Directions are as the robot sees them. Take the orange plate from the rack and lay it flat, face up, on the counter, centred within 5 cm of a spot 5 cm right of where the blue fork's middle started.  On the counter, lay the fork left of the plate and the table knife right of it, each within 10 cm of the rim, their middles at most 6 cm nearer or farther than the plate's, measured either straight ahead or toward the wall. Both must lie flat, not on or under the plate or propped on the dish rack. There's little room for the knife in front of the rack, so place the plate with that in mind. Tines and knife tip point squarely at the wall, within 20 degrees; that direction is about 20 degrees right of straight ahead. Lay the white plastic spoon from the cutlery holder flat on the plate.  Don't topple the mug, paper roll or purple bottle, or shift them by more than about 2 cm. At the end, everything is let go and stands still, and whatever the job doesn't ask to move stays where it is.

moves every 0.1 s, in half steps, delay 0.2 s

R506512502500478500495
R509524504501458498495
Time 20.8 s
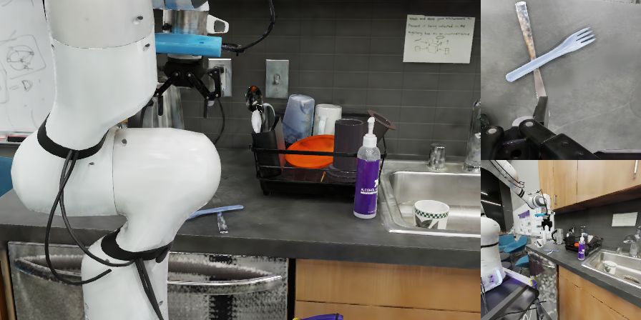C518 R472571535494600502400494505088e467477417

R517540507501428498488
R522554511502406497492
R528564515505390496485
R531570515505382496492
R531570515505380496485
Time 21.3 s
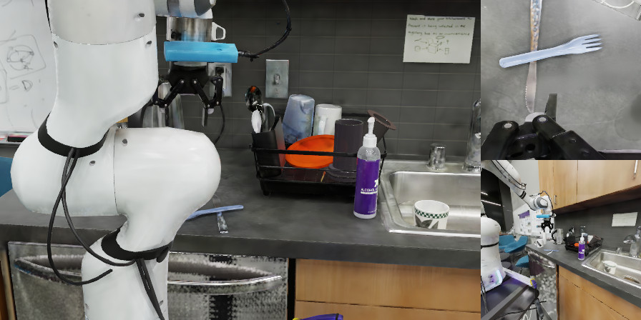C518 R474577536494600499407494464073e468477421

R531570515505378496492
R530568517506376495485
R532568518506376495491
R530568517508376496485
R530568517507376497492
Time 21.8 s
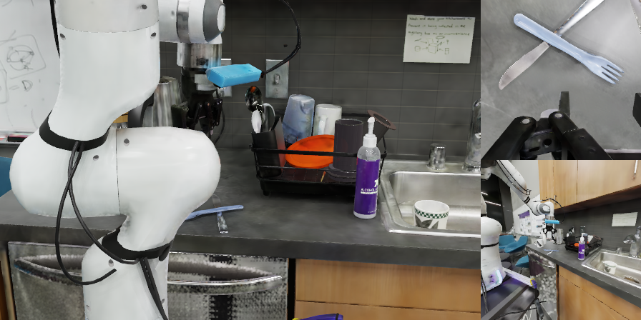C518 R480589538496600497458496409049e469478429

R528562515505384496487
R527558514505392496493
R522546514505412496492
R518536513505430496500
R511520508506456499500
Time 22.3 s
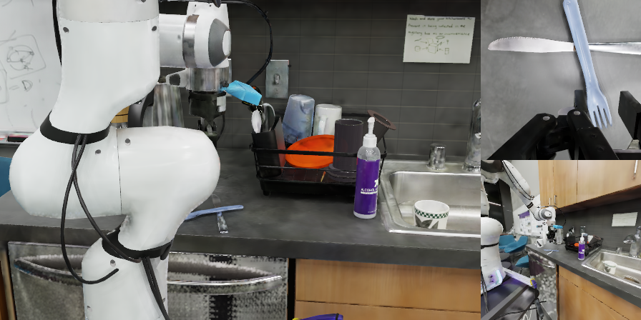C518 R484601540499600498527498404034e468479437

R505510506506474499500
R504502505506486499500
R502500504506492499500
R500500503504494501500
hold
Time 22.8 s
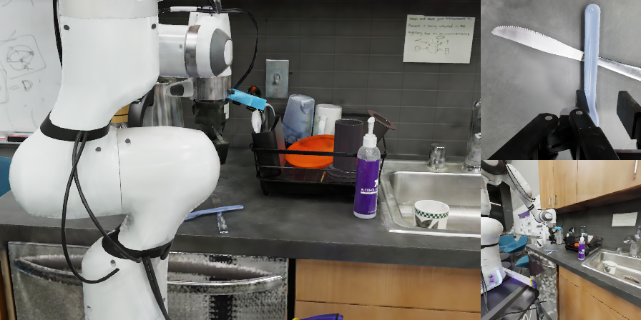C518 R486603540500600498543498410031e468479440

hold
hold
hold
R498496499
R498496499
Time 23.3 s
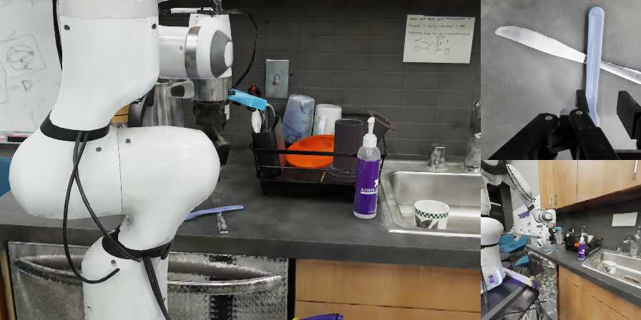C518 R486604541500600500545500411031e468479440

R498496499
R493516493
R485536487
R480562480
R475580480
R481588486
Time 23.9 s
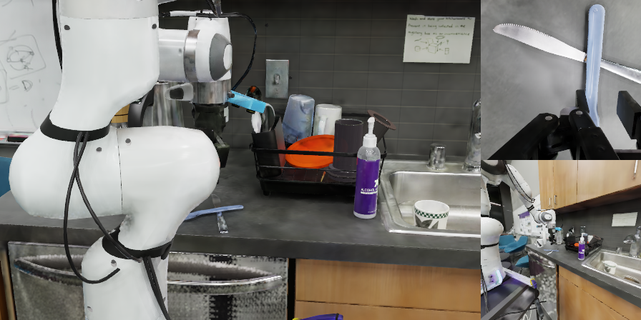C518 R485607539500600500546500411031e468479440

R487588493
R494576501
R498562506
R499548509
R497538510
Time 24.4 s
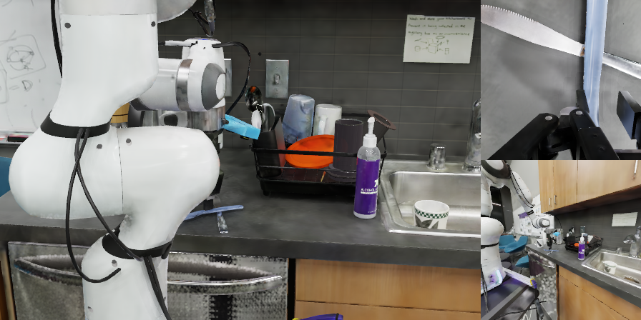C518 R483619536500600501545501411031e466481445

R497530510
R496528509
R496522509
R497518508
R500500500500500500500
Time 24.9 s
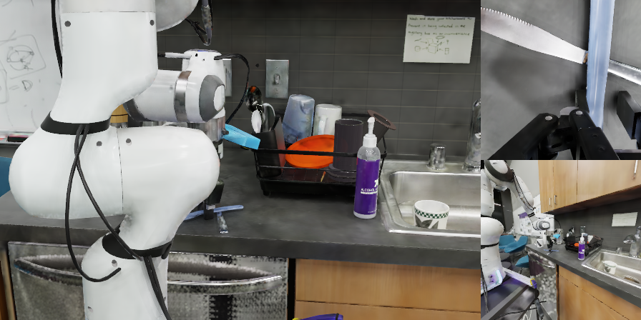C518 R483623536500600501545501411032e465482449

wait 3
R498498503
R497498508498502499500
R497498508498502499468
R498498506498502499468
R500498507498502499471
R500494503498502499481
R502494504498502499485
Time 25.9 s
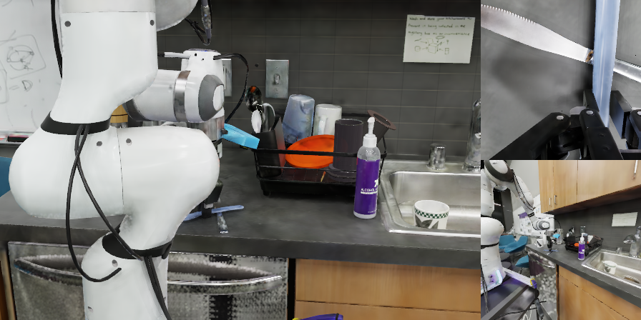C518 R482623537500600501546501411015e465482449

R502494504498502499485
R500494503497502500485
R500496503
R500496503
R500496503
hold
R500474500496510499490
R500452500498516499490
R494440501498542499490
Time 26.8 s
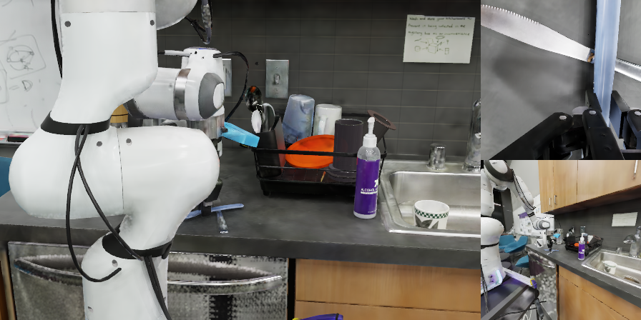C518 R482622537500600500545500411015e465481448

R484434501500566500490
R476446500500592500490
R471458499500610500490
R466472500500620500490
R464480501498624499490
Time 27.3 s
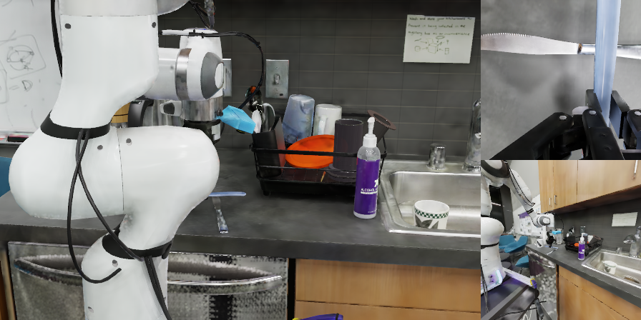C518 R480611538500600500504500400015e467480442

R464490501498626499490
R464496501500626497490
R466504503500626497490
R466510503500626497490
R468518504501626498490
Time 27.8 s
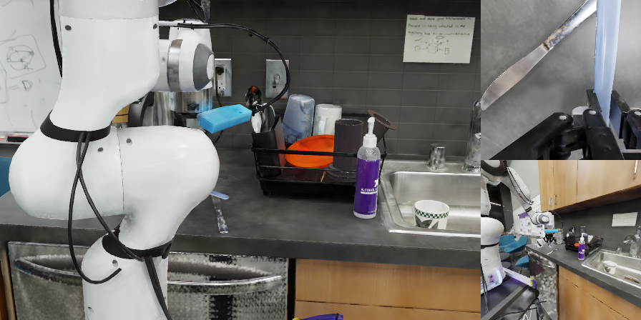C518 R474609538500600500431499427015e466479440

R470524503501626498490
R475536504501610498490
R476548505501592498490
R484562506501564498490
R489572505501544498490
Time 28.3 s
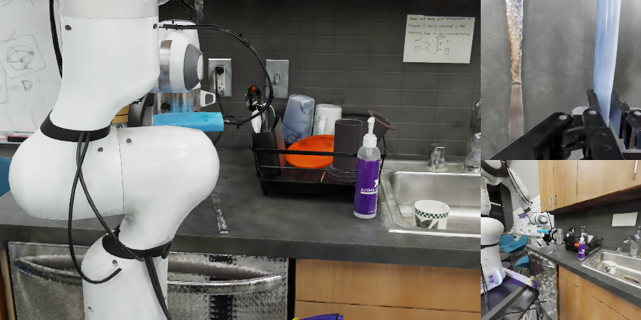C518 R469610539500600499400500493015e465479441

R494560505503526500490
R494546505503514500490
R494530505504508501490
R492520504503506502490
R492516504503504502490
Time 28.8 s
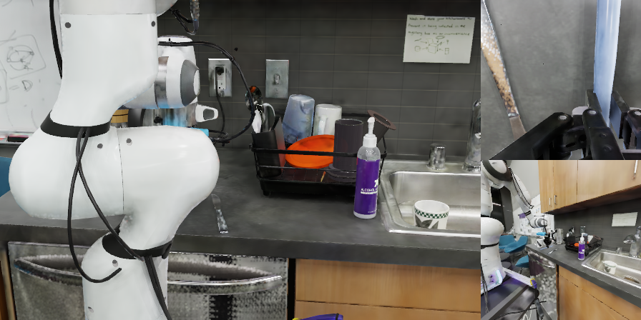C518 R469617539501600498400501510015e464481446

R490516503
R493514503
R497512500
R500508500
R503502500
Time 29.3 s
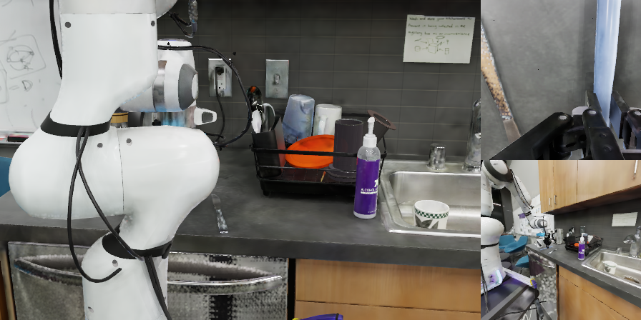C518 R467619539500600500401500511015e463481447

hold
hold
hold
hold
hold
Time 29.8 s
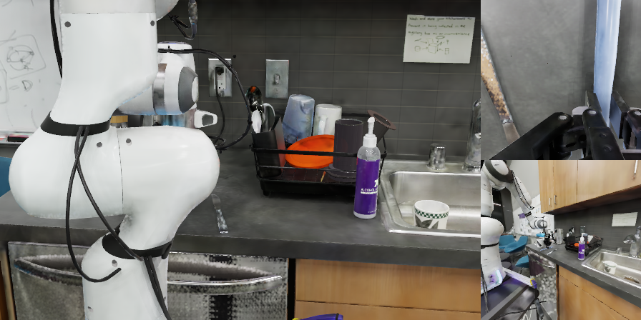C518 R468619539500600500401500512015e463481448

R500506500
R500514500
R500516500
R500520500
R502516501500500500515
R502512501500498500515
R502508501500498500515
R502506501500498500507
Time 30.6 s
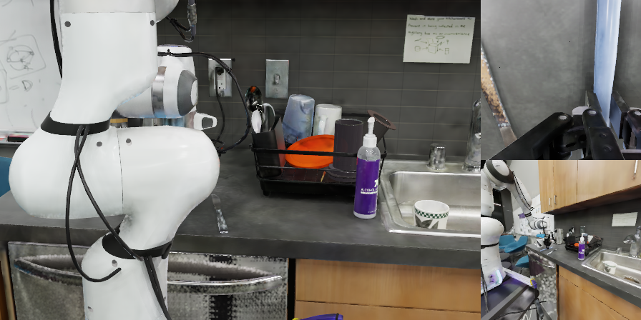C518 R467621539500600500401500513022e463481449

R502506501
R503506500
R503506500
R501504498
R500502500
hold
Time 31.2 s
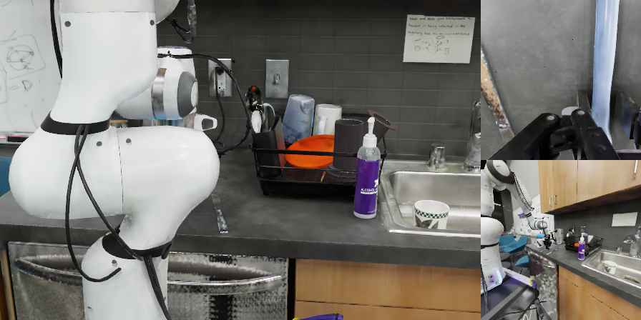C518 R468622539500600500401500513029e462482449

hold
R500480500
R500460500
R511428495
R521400491
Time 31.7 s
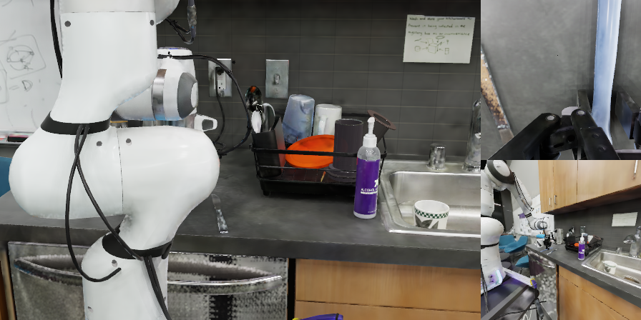C518 R468622540500600500401500512029e463481448

R558396475497484498500
R588402460497470498500
R609424451497464498500
R614442444497462498500
R592462448496468499500
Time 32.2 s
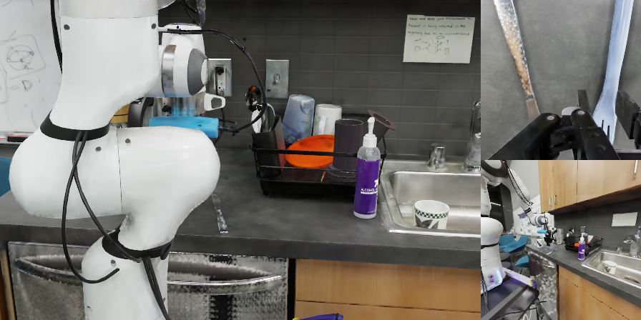C518 R477608539500600502400499501029e467479439

R568472453496474499500
R537480465496484499500
R516486474495490496500
R505488479495494496500
R501490481495496496500
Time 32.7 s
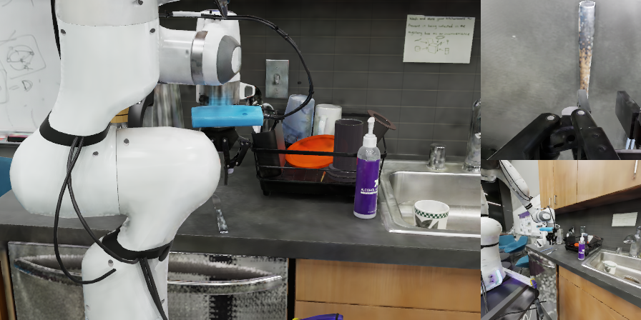C518 R490604534499600502401499487029e470478432

R501490481
R500488483
R501488486
R500490490
R499496494
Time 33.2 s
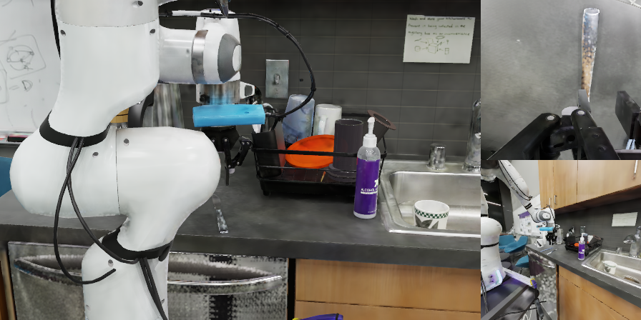C518 R490603532500600500401500484029e470478431

hold
hold
R499504502
R499502504
R502502504
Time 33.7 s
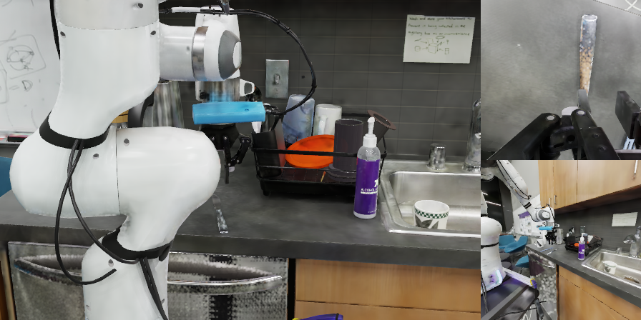C518 R490602531500600500401500485029e471478430

R502502504
R502502504
R502502504
R502502504
R502502504
R502520514
R502540521
R502564531
R501582540
R500588537
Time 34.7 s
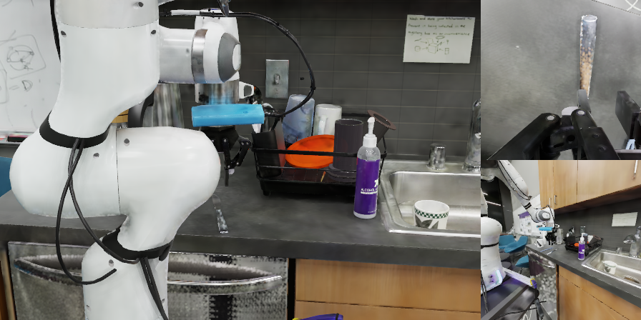C518 R490605531501600499401501485029e470478433

R502586531
R504570525
R505556521
R504538518
R503526517
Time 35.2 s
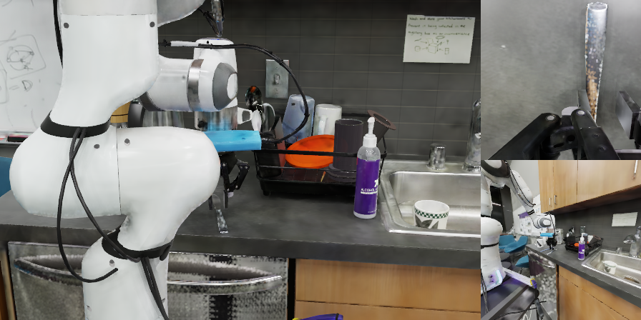C518 R490619534502600498401501487029e468480445

R501518516505498504500
R501516516505498504500
R499512514505498504500
R499508514
R501506513
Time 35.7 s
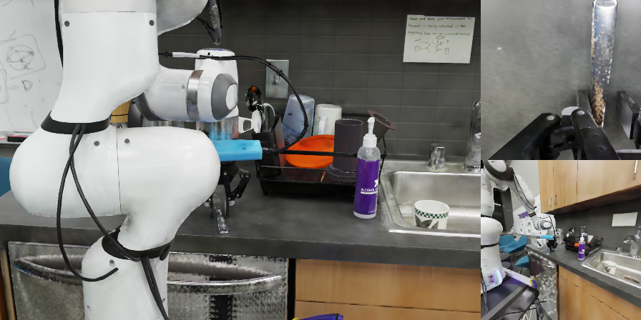C518 R490623535501600498401501488029e467482449

R499504512503496502500
R499504512503496502500
R499504512503496502500
R499504512
R500504507
R499504504
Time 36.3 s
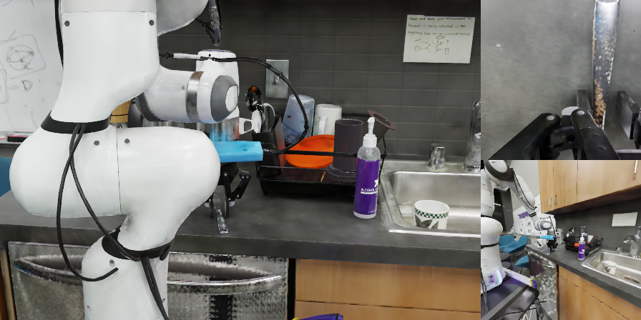C518 R490623536500600499401500486029e466482450

R502504501
R501504498
R501504498
R501504498
R501504498
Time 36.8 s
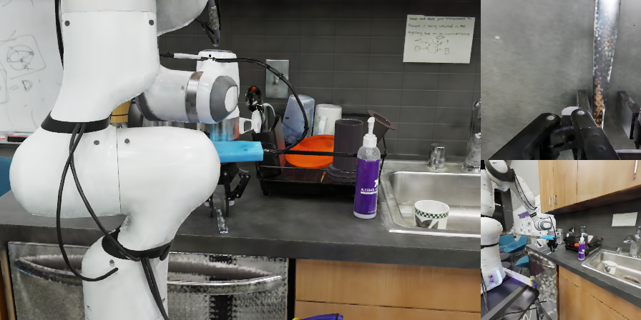C518 R490623536500600500401500486029e466482450

R501504498
R501504498
R501504498
R501504498
R501500498
R501496498
R501496498500500500470
R501496498500500500470
R502496497500500500473
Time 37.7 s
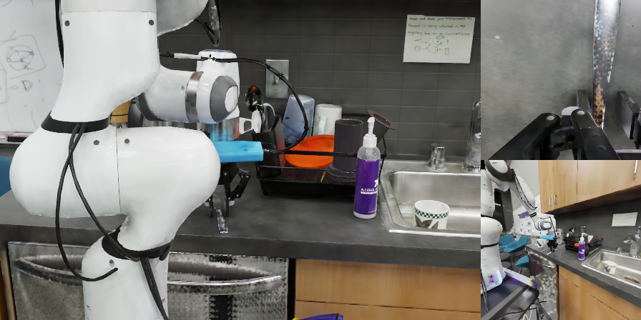C518 R490623537500600500401500486026e466482450

R504492495500500500484
R504492495500500500487
R504492495500500500487
R504492495500500500487
R504492495
R502492494
R502492494
R501492496
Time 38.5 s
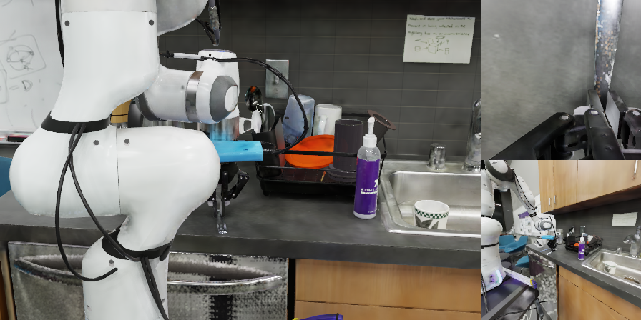C518 R490623537500600500401500486013e467482449

R497474483
R497456470500500500490
R508438444499508502490
R518426420499516502490
R553438405500526503490
R581454398500532503490
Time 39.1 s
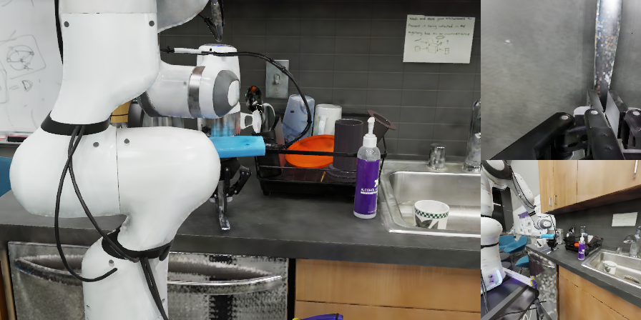C518 R492618533502600500401501486013e468481444

R607474417500534503490
R622490440500534503490
R609508472499528502490
R593522493499520502490
R563534516499512502490
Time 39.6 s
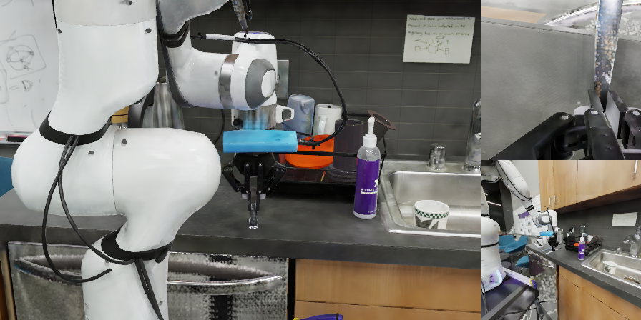C518 R512613519501600501400501505013e473479433

R542546530
R525540533
R517530527
R510516524
R504506522
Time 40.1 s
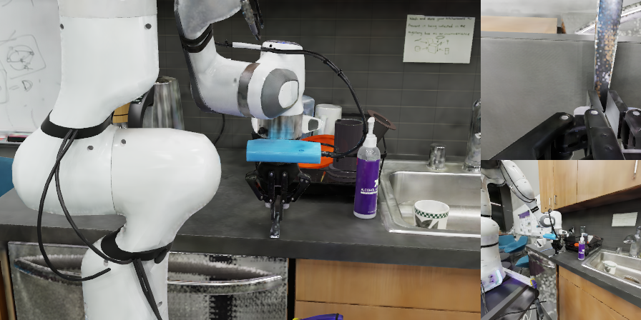C518 R520618519499600500401499510013e474480439

R500502520
R499500519
R498502516
R499502512
R499504504
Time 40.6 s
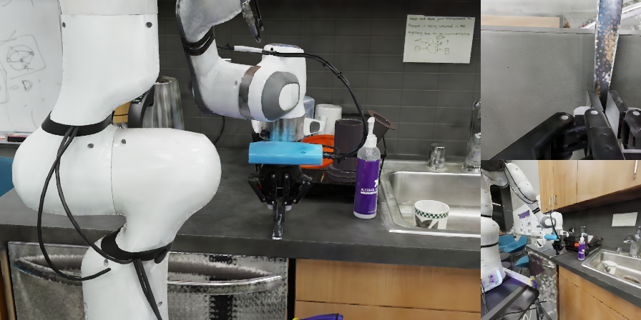C518 R521619521500600500401500510013e474480442

hold
hold
hold
hold
hold
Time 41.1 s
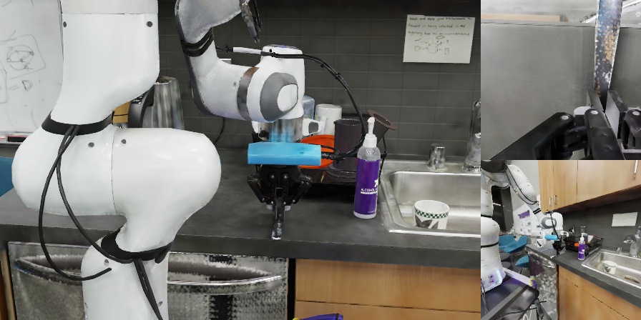C518 R521619522500600500401500511013e473481444

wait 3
R501506498
R498514499
R498518499
R500520497
R500518497498498499516
R498514496498498499516
R497510498498498499516
R496508499500500500508
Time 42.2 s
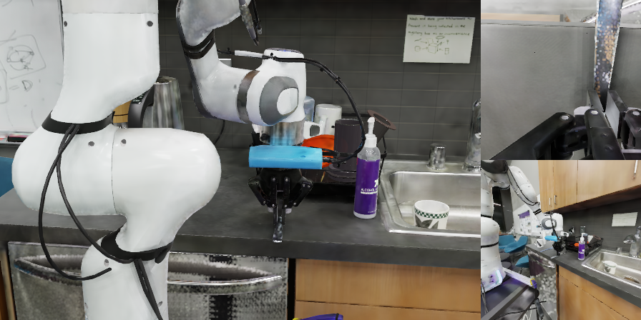C518 R521621522500600500401500510021e473481445

R496506499
R497506498
R495506496
R495506496
R496504499
R496502499
hold
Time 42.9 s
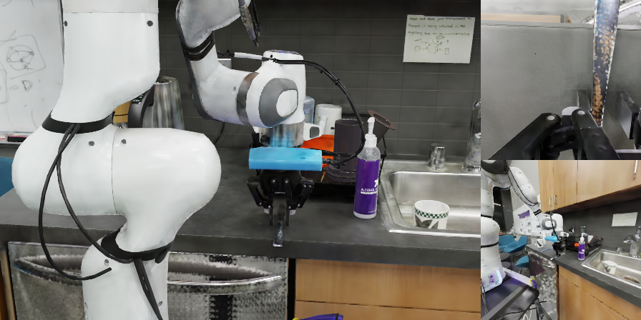C518 R521622522500600500401500510029e473481446

R500476500
R500452500500504500500
R501412506503514502500
R501374508504524505500
R508340520509550511500
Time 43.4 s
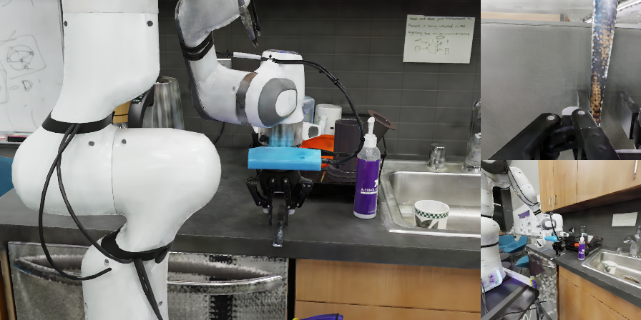C518 R521620523500600501401500511029e473481442

R516320529514572515500
R529324538517590517516
R537338544518598520516
R543362553518602523531
R549384562517604524521
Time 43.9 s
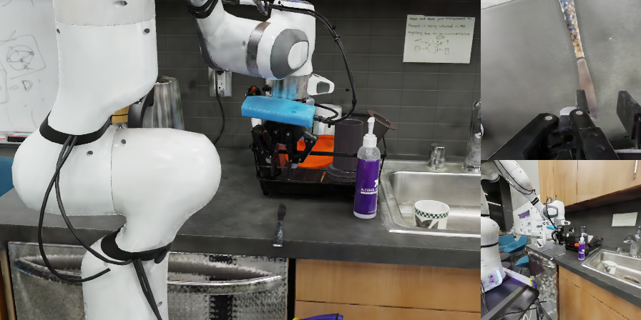C518 R524592532495599514413489549041e474478429

R554410576515606523535
R557430588515606523528
R565460616514600522522
R573488639513594519513
R574516647510584517507
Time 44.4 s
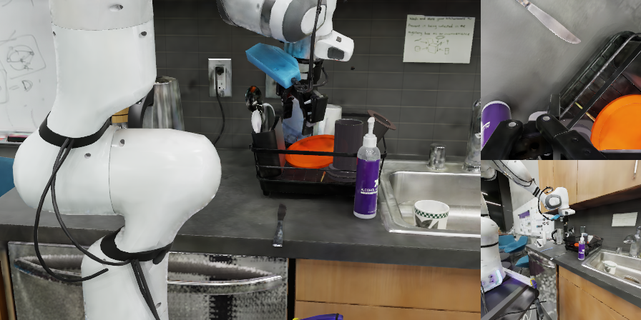C518 R532574546495594533461468586080e474479430

R573534651508576513500
R561536628503560510500
R551528603503546507500
R536514566501530506500
R525500538499518504500
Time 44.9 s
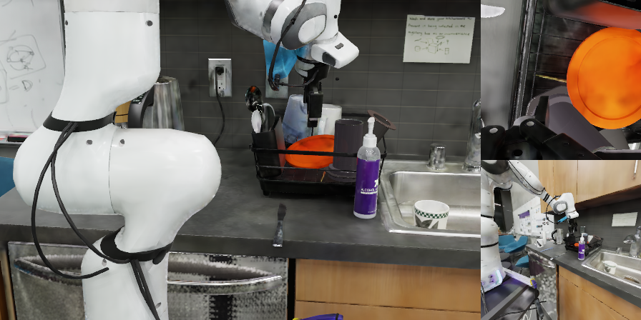C518 R541578569503591540503459591087e474482449

R516492519500510503500
R511488508500508503500
R508488503499506504500
R508490503498506503500
R503494502
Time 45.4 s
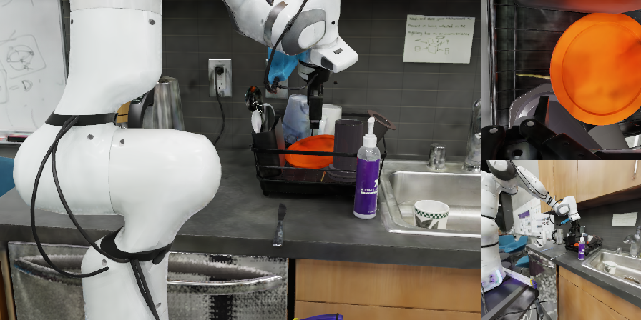C518 R544579573505591541509459591087e474485456

hold
hold
R500504497
R501502496
hold
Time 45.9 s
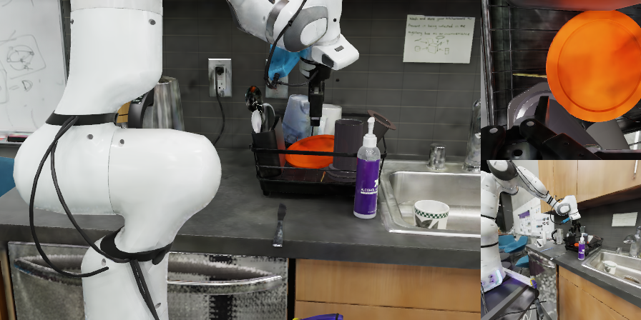C518 R544578574505591541511459591087e474485456

hold
hold
hold
R500520507
R501542516
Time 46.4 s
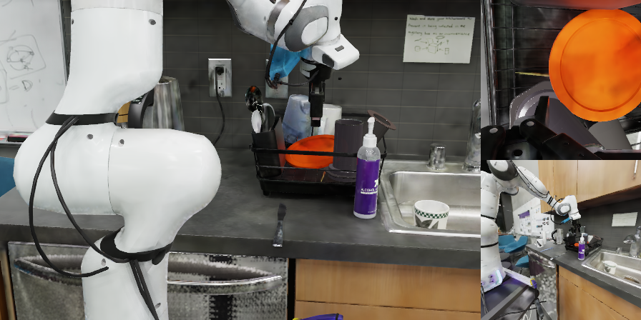C518 R545578574505592540511460591087e475486458

R505572528
R508594540
R515604548
R519608553502498497500
R521592547504498495500
R520574541505498494500
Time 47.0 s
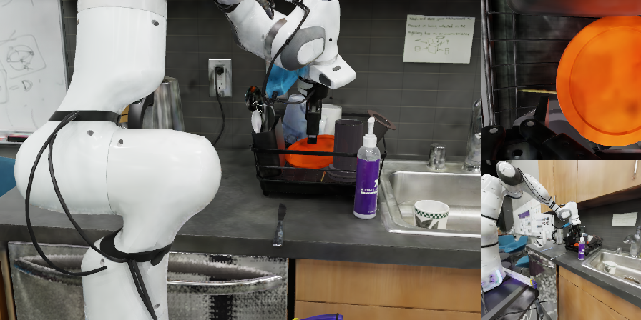C518 R544593578503593537513463592087e475491465

R518558533506496495500
R516548526509496494500
R516534526514496495500
R516524529519498494500
R514508535522498494500
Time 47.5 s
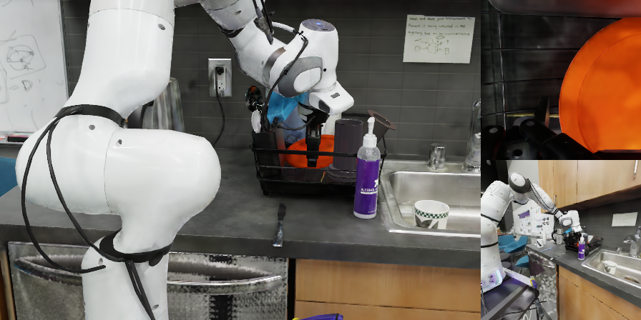C518 R545606582503593537513463592087e477497474

R515498538526498491500
R515492538526498491500
R516490536527498493500
R515492523520498492489
R515496513516498492489
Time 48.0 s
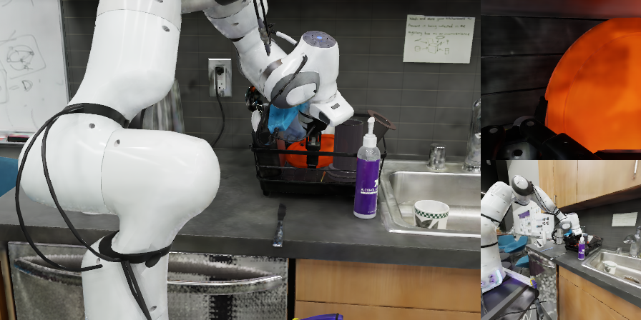C518 R545607589504587549512451586087e480499475

R514496505510500493478
R513492507509500491488
R511486505510500490477
R507482507511500491488
R506472505511500491476
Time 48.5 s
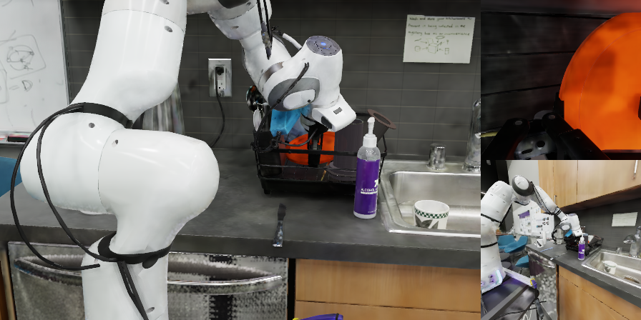C518 R546607589503585553512447584063e482500475

R506468499511500491486
R507458493511500491476
R505448486512500494485
R504438481512500494473
R500432476510500493480
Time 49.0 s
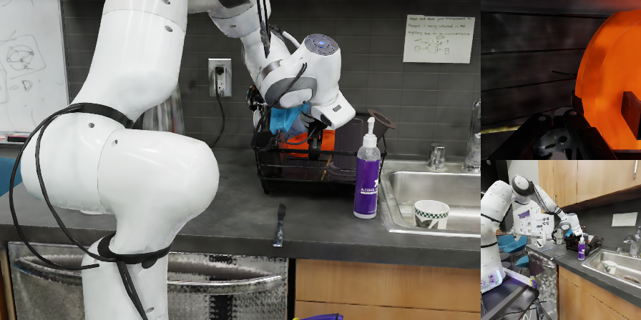C518 R547603592505582557511443581032e482499474

R497428470507500493472
R493426465504498495478
R496414465504498495485
R496408460500500497485
R496392458500500500485
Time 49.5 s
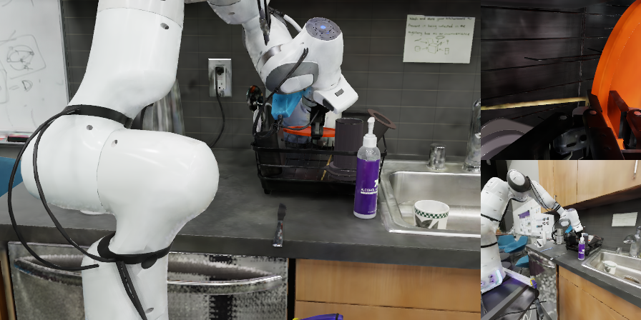C518 R548590592507579561509438578014e480494469

R493380458
R491372444503500500490
R489372433
R479410389504494501490
R470448350503490502490
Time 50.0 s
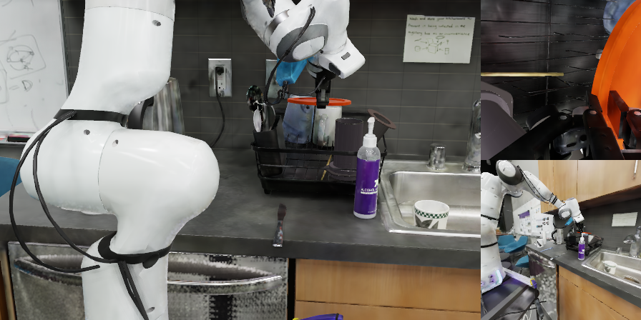C518 R550568588508578562508437578014e478487458

R462484317503486502490
R456502301504482501490
R441512298504478501490
R428514303507476500490
R403524317510466503490
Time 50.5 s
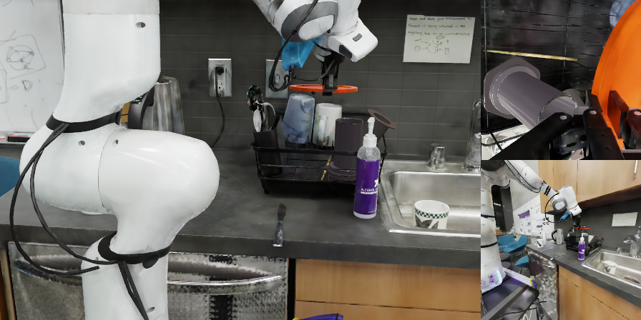C518 R549562563504578563504437578014e474480437

R383532330512456504490
R367540345515450503490
R358546358516448504490
R354552370518446503490
R352556376518446503490
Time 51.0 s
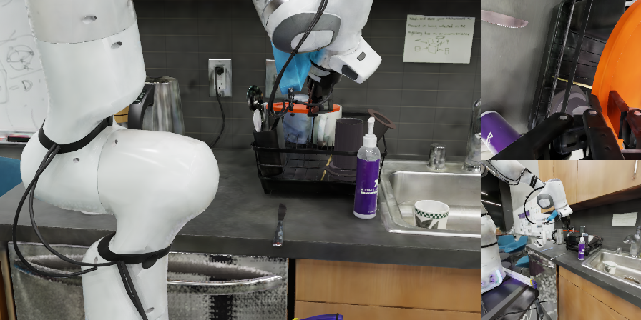C518 R534568535487577563486436575014e469478412

R373576406518454503490
R391596432518462503490
R418616470515470503490
R434632502515476503490
R455640522512482501490
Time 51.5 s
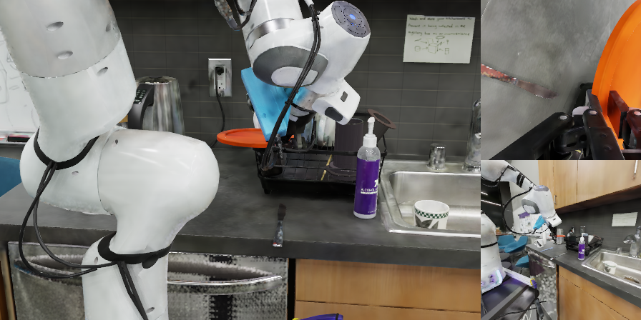C518 R513582518467572562469430565014e469481400

R470650528508486499490
R485636524504490495490
R499616519500492493490
R509576514499494492490
R513544509500496493490
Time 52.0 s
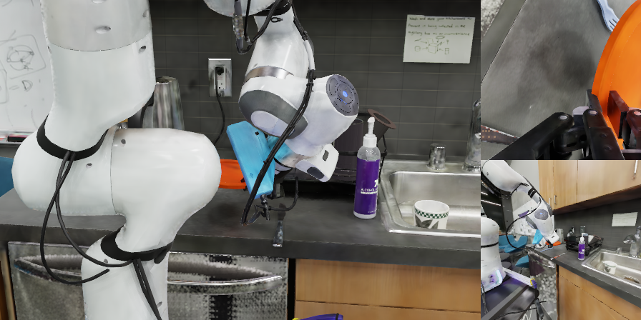C518 R503604522458566563467425557014e478479413

R514522508502500494490
R512510504
R507506500
R504506498
R501506498
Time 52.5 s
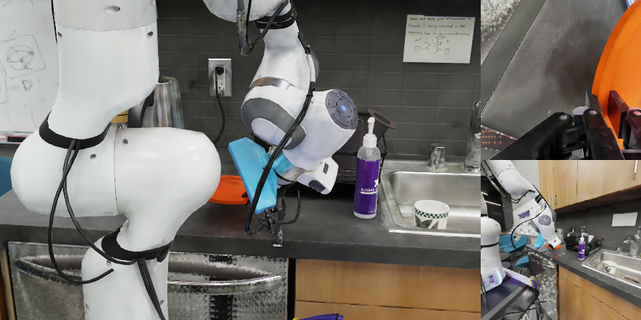C518 R505608523459568561464426557014e479479424

R500508497
R497506498
R495506496
R497504498
R498502496
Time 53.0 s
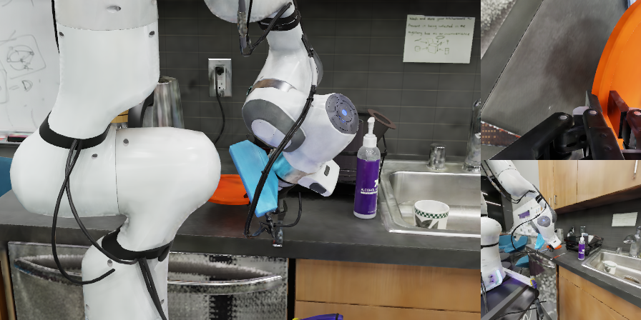C518 R505609523459567562464426556014e479479425

hold
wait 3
R501518498494500495490
R500536497489500492490
R495550496485500489490
R491560499482498487490
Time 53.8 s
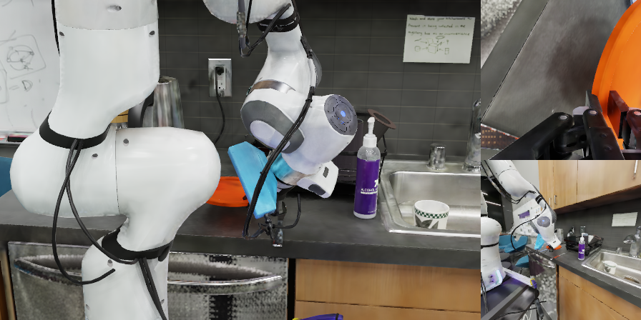C518 R505610523460568562463427557014e479479426

R493556500484498491490
R496548502489498495490
R506526502494500495514
R512508504497500498512
R516494499500500497517
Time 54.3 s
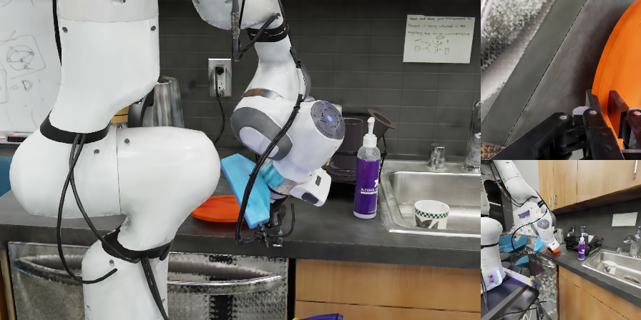C518 R503619521463574556460433562014e477479433

R519488491501500498510
R526482477500498500505
R532474466
R525446471496500495500
R512422479493502490500
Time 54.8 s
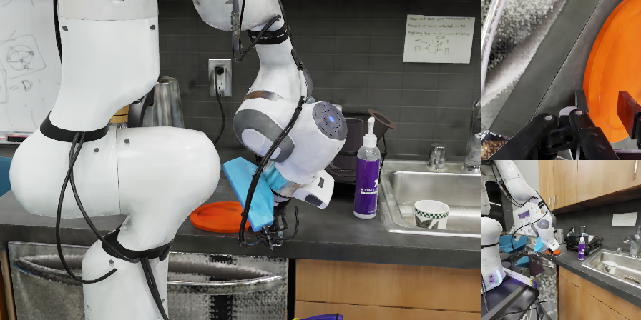C518 R507619519464575555458434562032e477479431

R497388500490502480500
R486362517489502475500
R476354547488498462500
R474360567486494451500
R469378591483492441500
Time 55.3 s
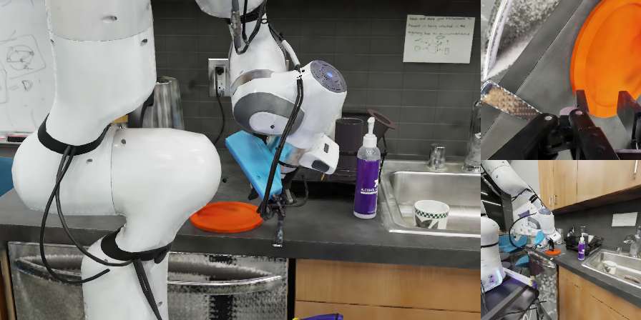C518 R508603520473584547448446566032e474478415

R467396607480490436500
R471408622476490434500
R477416631474490434500
R488430637474490434500
R496442640471490435500
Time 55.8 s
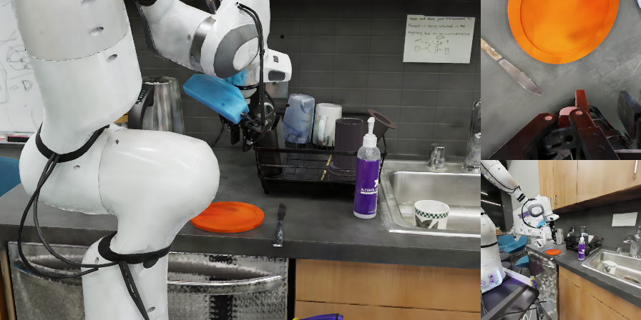C518 R500579539505592538425478562032e462478412

R508460639486498438494
R518474639503502441494
R528494636515504442489
R533504632524504443494
R528510619524504453492
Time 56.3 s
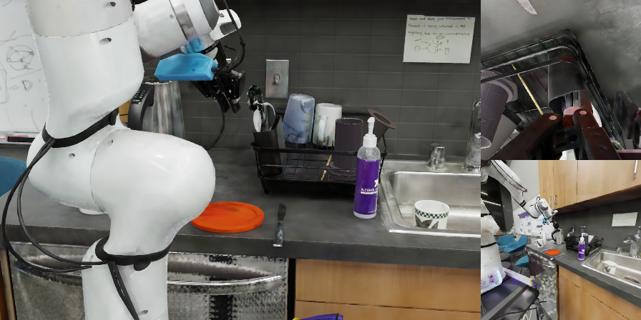C518 R498569562542584536420516558025e459478428

R524510604521504464500
R521506570514504478500
R519498546509506487500
R519494526507506493500
R517492514506508495500
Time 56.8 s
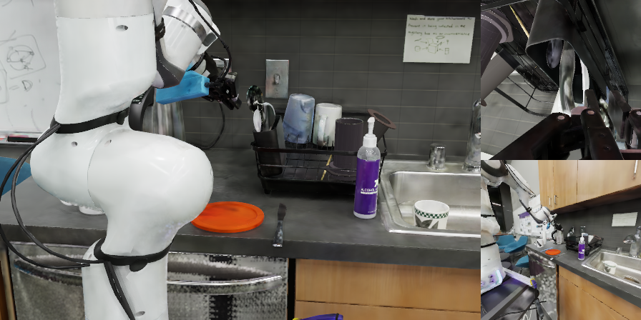C518 R499572577558568545423527558017e464479441

R516494509504508495500
R515496506502508497500
R513498507502506497500
R508500506
R505502504
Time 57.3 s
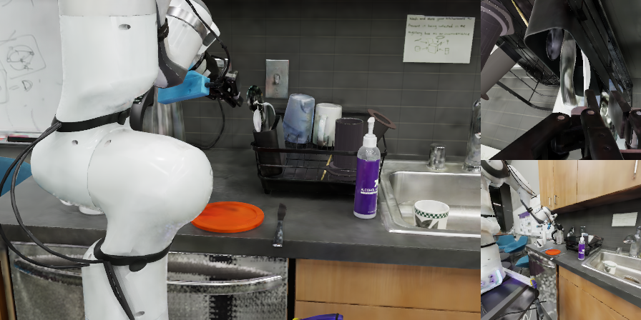C518 R501570579560566545425527561017e465480443

hold
hold
hold
hold
hold
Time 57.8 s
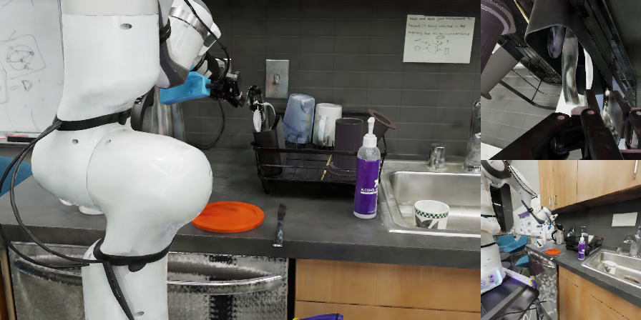C518 R502571579561566544426527562017e466480444

R512510504499490502500
R522520511496482505500
R532532518495476506500
R538542520494474508500
R534542522495478506500
R526540526496484505500
R516530526498488503500
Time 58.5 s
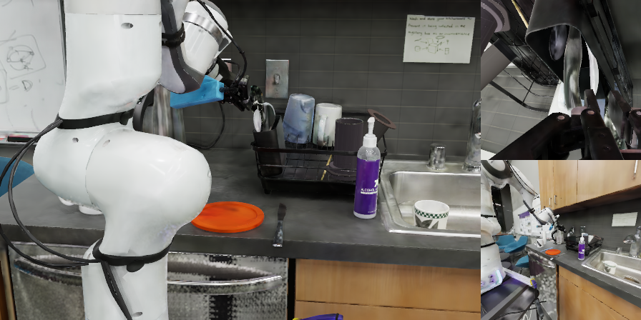C518 R507575581556568548421526555017e469481446

R509524526499490502500
R508518523499492502500
R508516520500494503500
R506512516500494503482
R502508511500494503482
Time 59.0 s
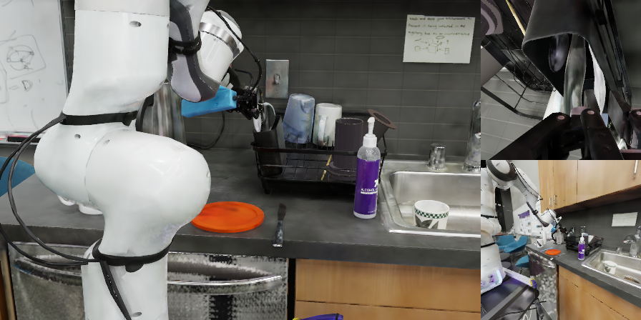C518 R510579584554569549419527552017e473483450

R499504509500494503485
R498502506502496504493
R496502505502496504493
R496502505500496503493
R498502503
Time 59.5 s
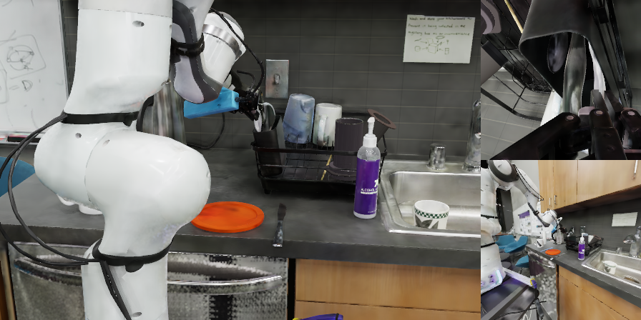C518 R511580585554569549419527552007e474483452

R498502503
R496504502
R496504502
R494480505
R491458509
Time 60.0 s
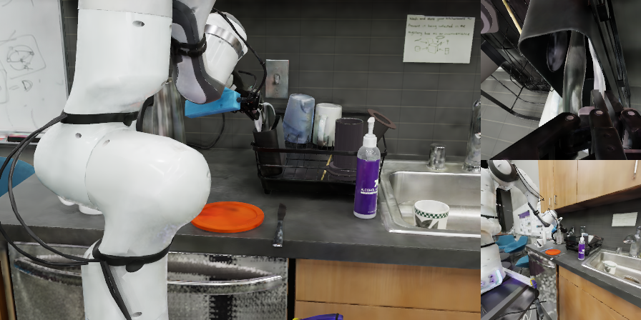C518 R511580585553569550418526552007e474483452

R492430511
R490408510
R490380503
R490362493
R491352469495502496493
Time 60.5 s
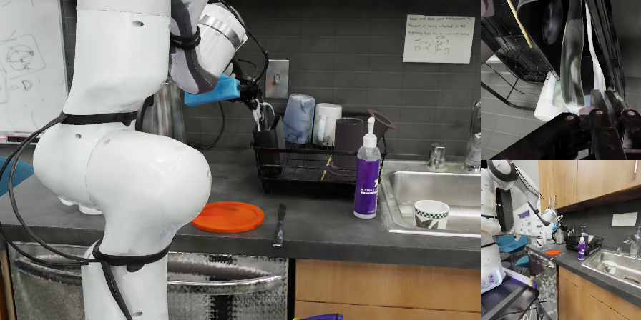C518 R509570590551569551417524550007e472482449

R489352447489502495493
R477408395475498494493
R469462352460496494493
R459526328446490493493
R458566319436488493493
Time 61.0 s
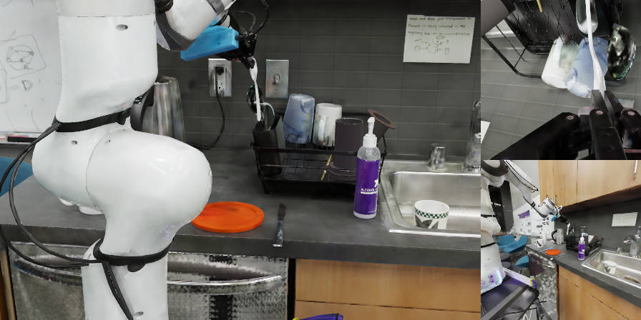C518 R507548585550572549415528545007e465479440

R456598338424484492493
R458614359416482494493
R458626381410478495493
R458634398407478495493
R459638416409478496493
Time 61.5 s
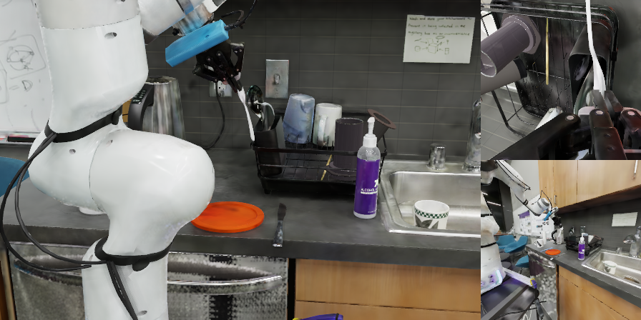C518 R500563560551584519414548518006e460478434

R462636433409478496493
R471632455428484497493
R482626470444488496493
R490624480458492497493
R494618484464494496493
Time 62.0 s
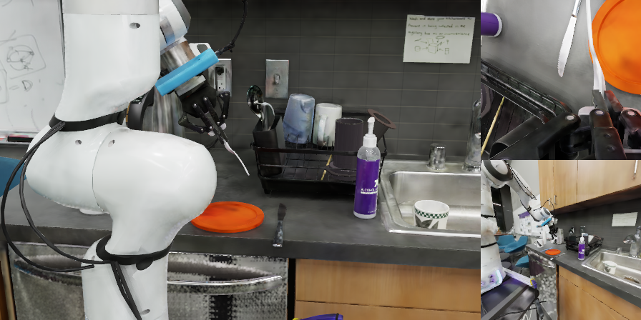C518 R492590547552584484415550482006e465482449

R497596488471496496493
R498576489476498495493
R500538493485500494493
R503510492490502493493
R505490494495504494493
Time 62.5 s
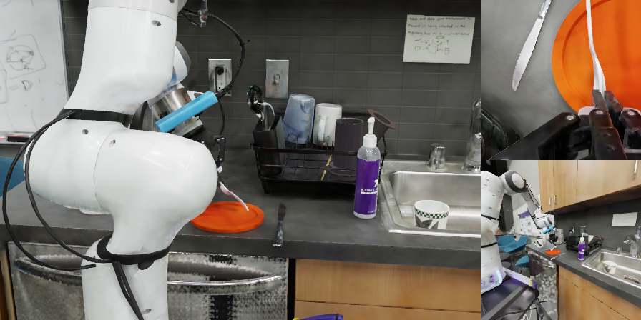C518 R491611546553581473416545469006e470489464

R504480491496504492493
R505478489496504492493
R503484490497504493493
R501490491
R500494493
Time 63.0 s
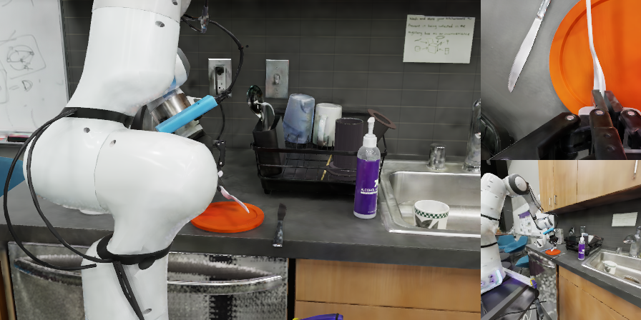C518 R491611546554579471417546468006e470491467

R501496496
hold
hold
hold
R497512498
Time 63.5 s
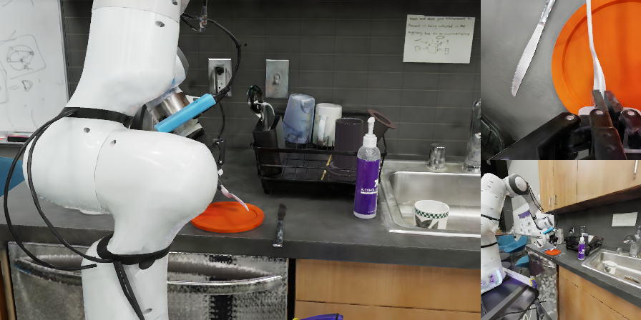C518 R492610545555578470417547469006e470491467

R494526498
R493538500
R493548500
R493548503
R495548504
R495536506502498504514
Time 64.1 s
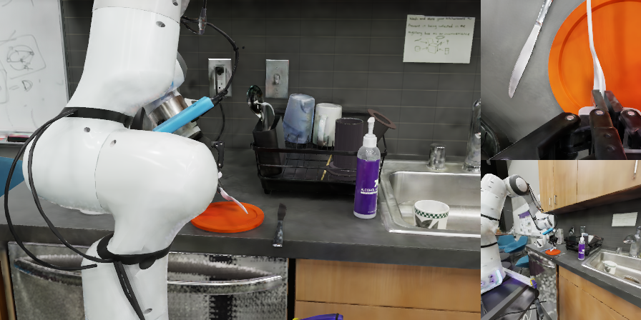C518 R491613544556577469418548469006e470491468

R497526508502498504513
R496514509504498505520
R493506510504498505511
R484492516504498505507
R476478520
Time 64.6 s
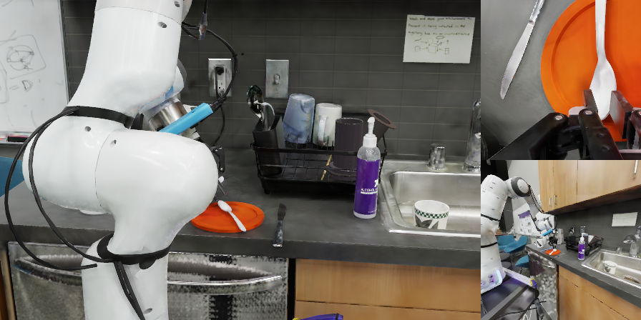C518 R491615544556577469418548469025e470492469

R470460521504498505500
R467448518503500507500
R474426509502500514500
R483408503505500521500
R492386497507498527531
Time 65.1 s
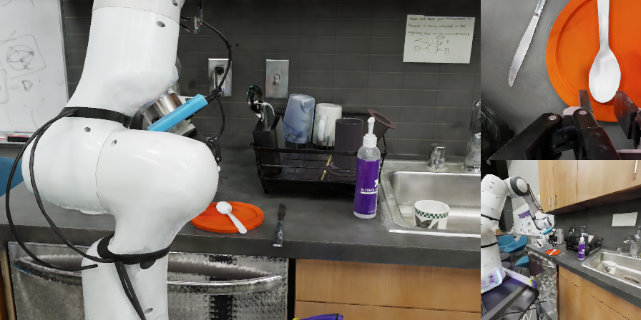C518 R487608548556578472418549470027e468490465

R497372493509498531531
R500372490509498531540
R500378490511496530540
R498406489507496525539
R497432490505496521530
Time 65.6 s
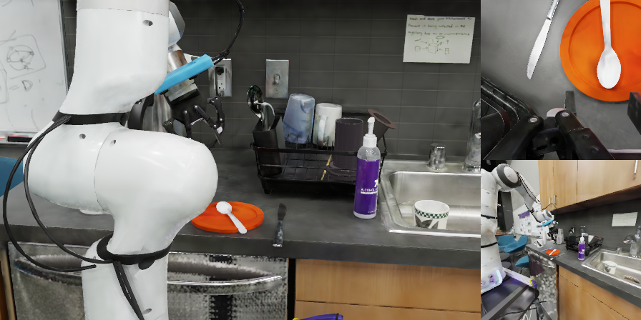C518 R486585549544587478411539474058e466484454

R499466492501496516520
R499490494499496512511
R500504497497496510500
R500510497496496509500
R500510497496498509500
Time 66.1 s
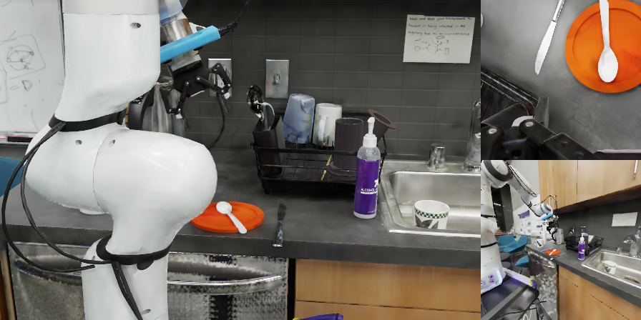C518 R486576548540590481410535475088e464481446

R500510497497498508500
R500510500498498506500
R502508501
R500506503
R499504504
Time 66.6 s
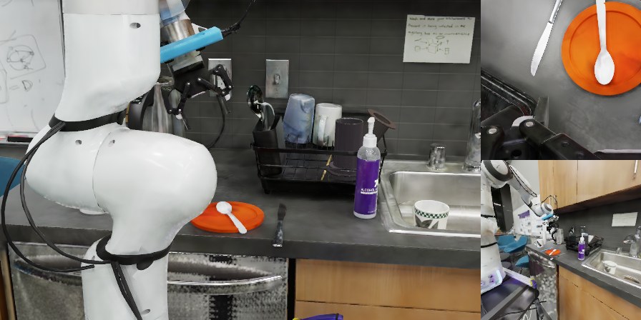C518 R486576547538590480409532474088e464481446

R498504506
R498502506
R498502506
R498502506
R499500504
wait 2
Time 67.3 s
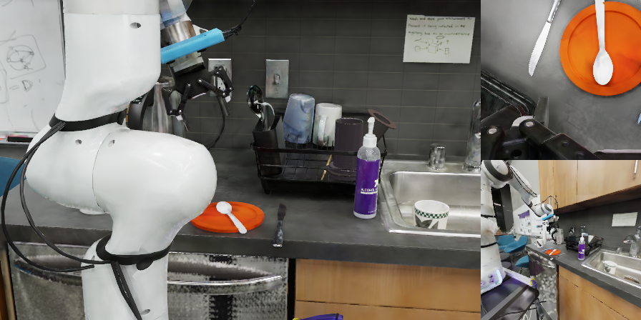C518 R486577548537591480409531473088e464481446

hold
hold
hold
hold
hold
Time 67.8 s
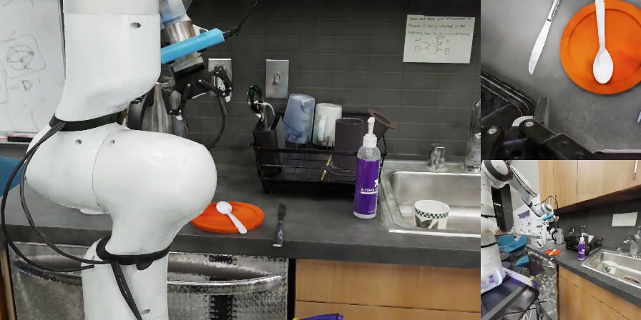C518 R486577548537591480409531473088e464481446

hold
hold
hold
hold
hold
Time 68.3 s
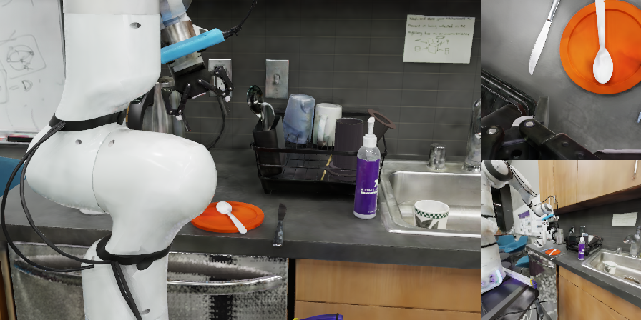C518 R486577548537591480409531473088e464481446

hold
hold
hold
hold
hold
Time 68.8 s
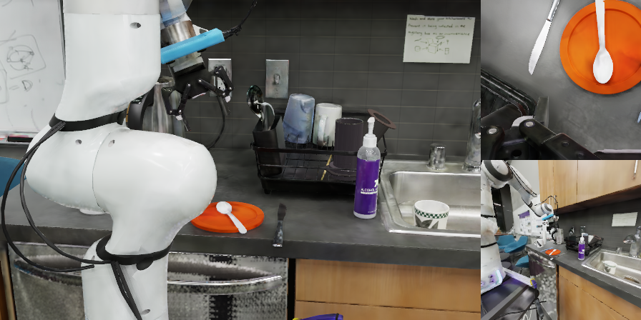C518 R486577548537591480409531473088e464481446

done
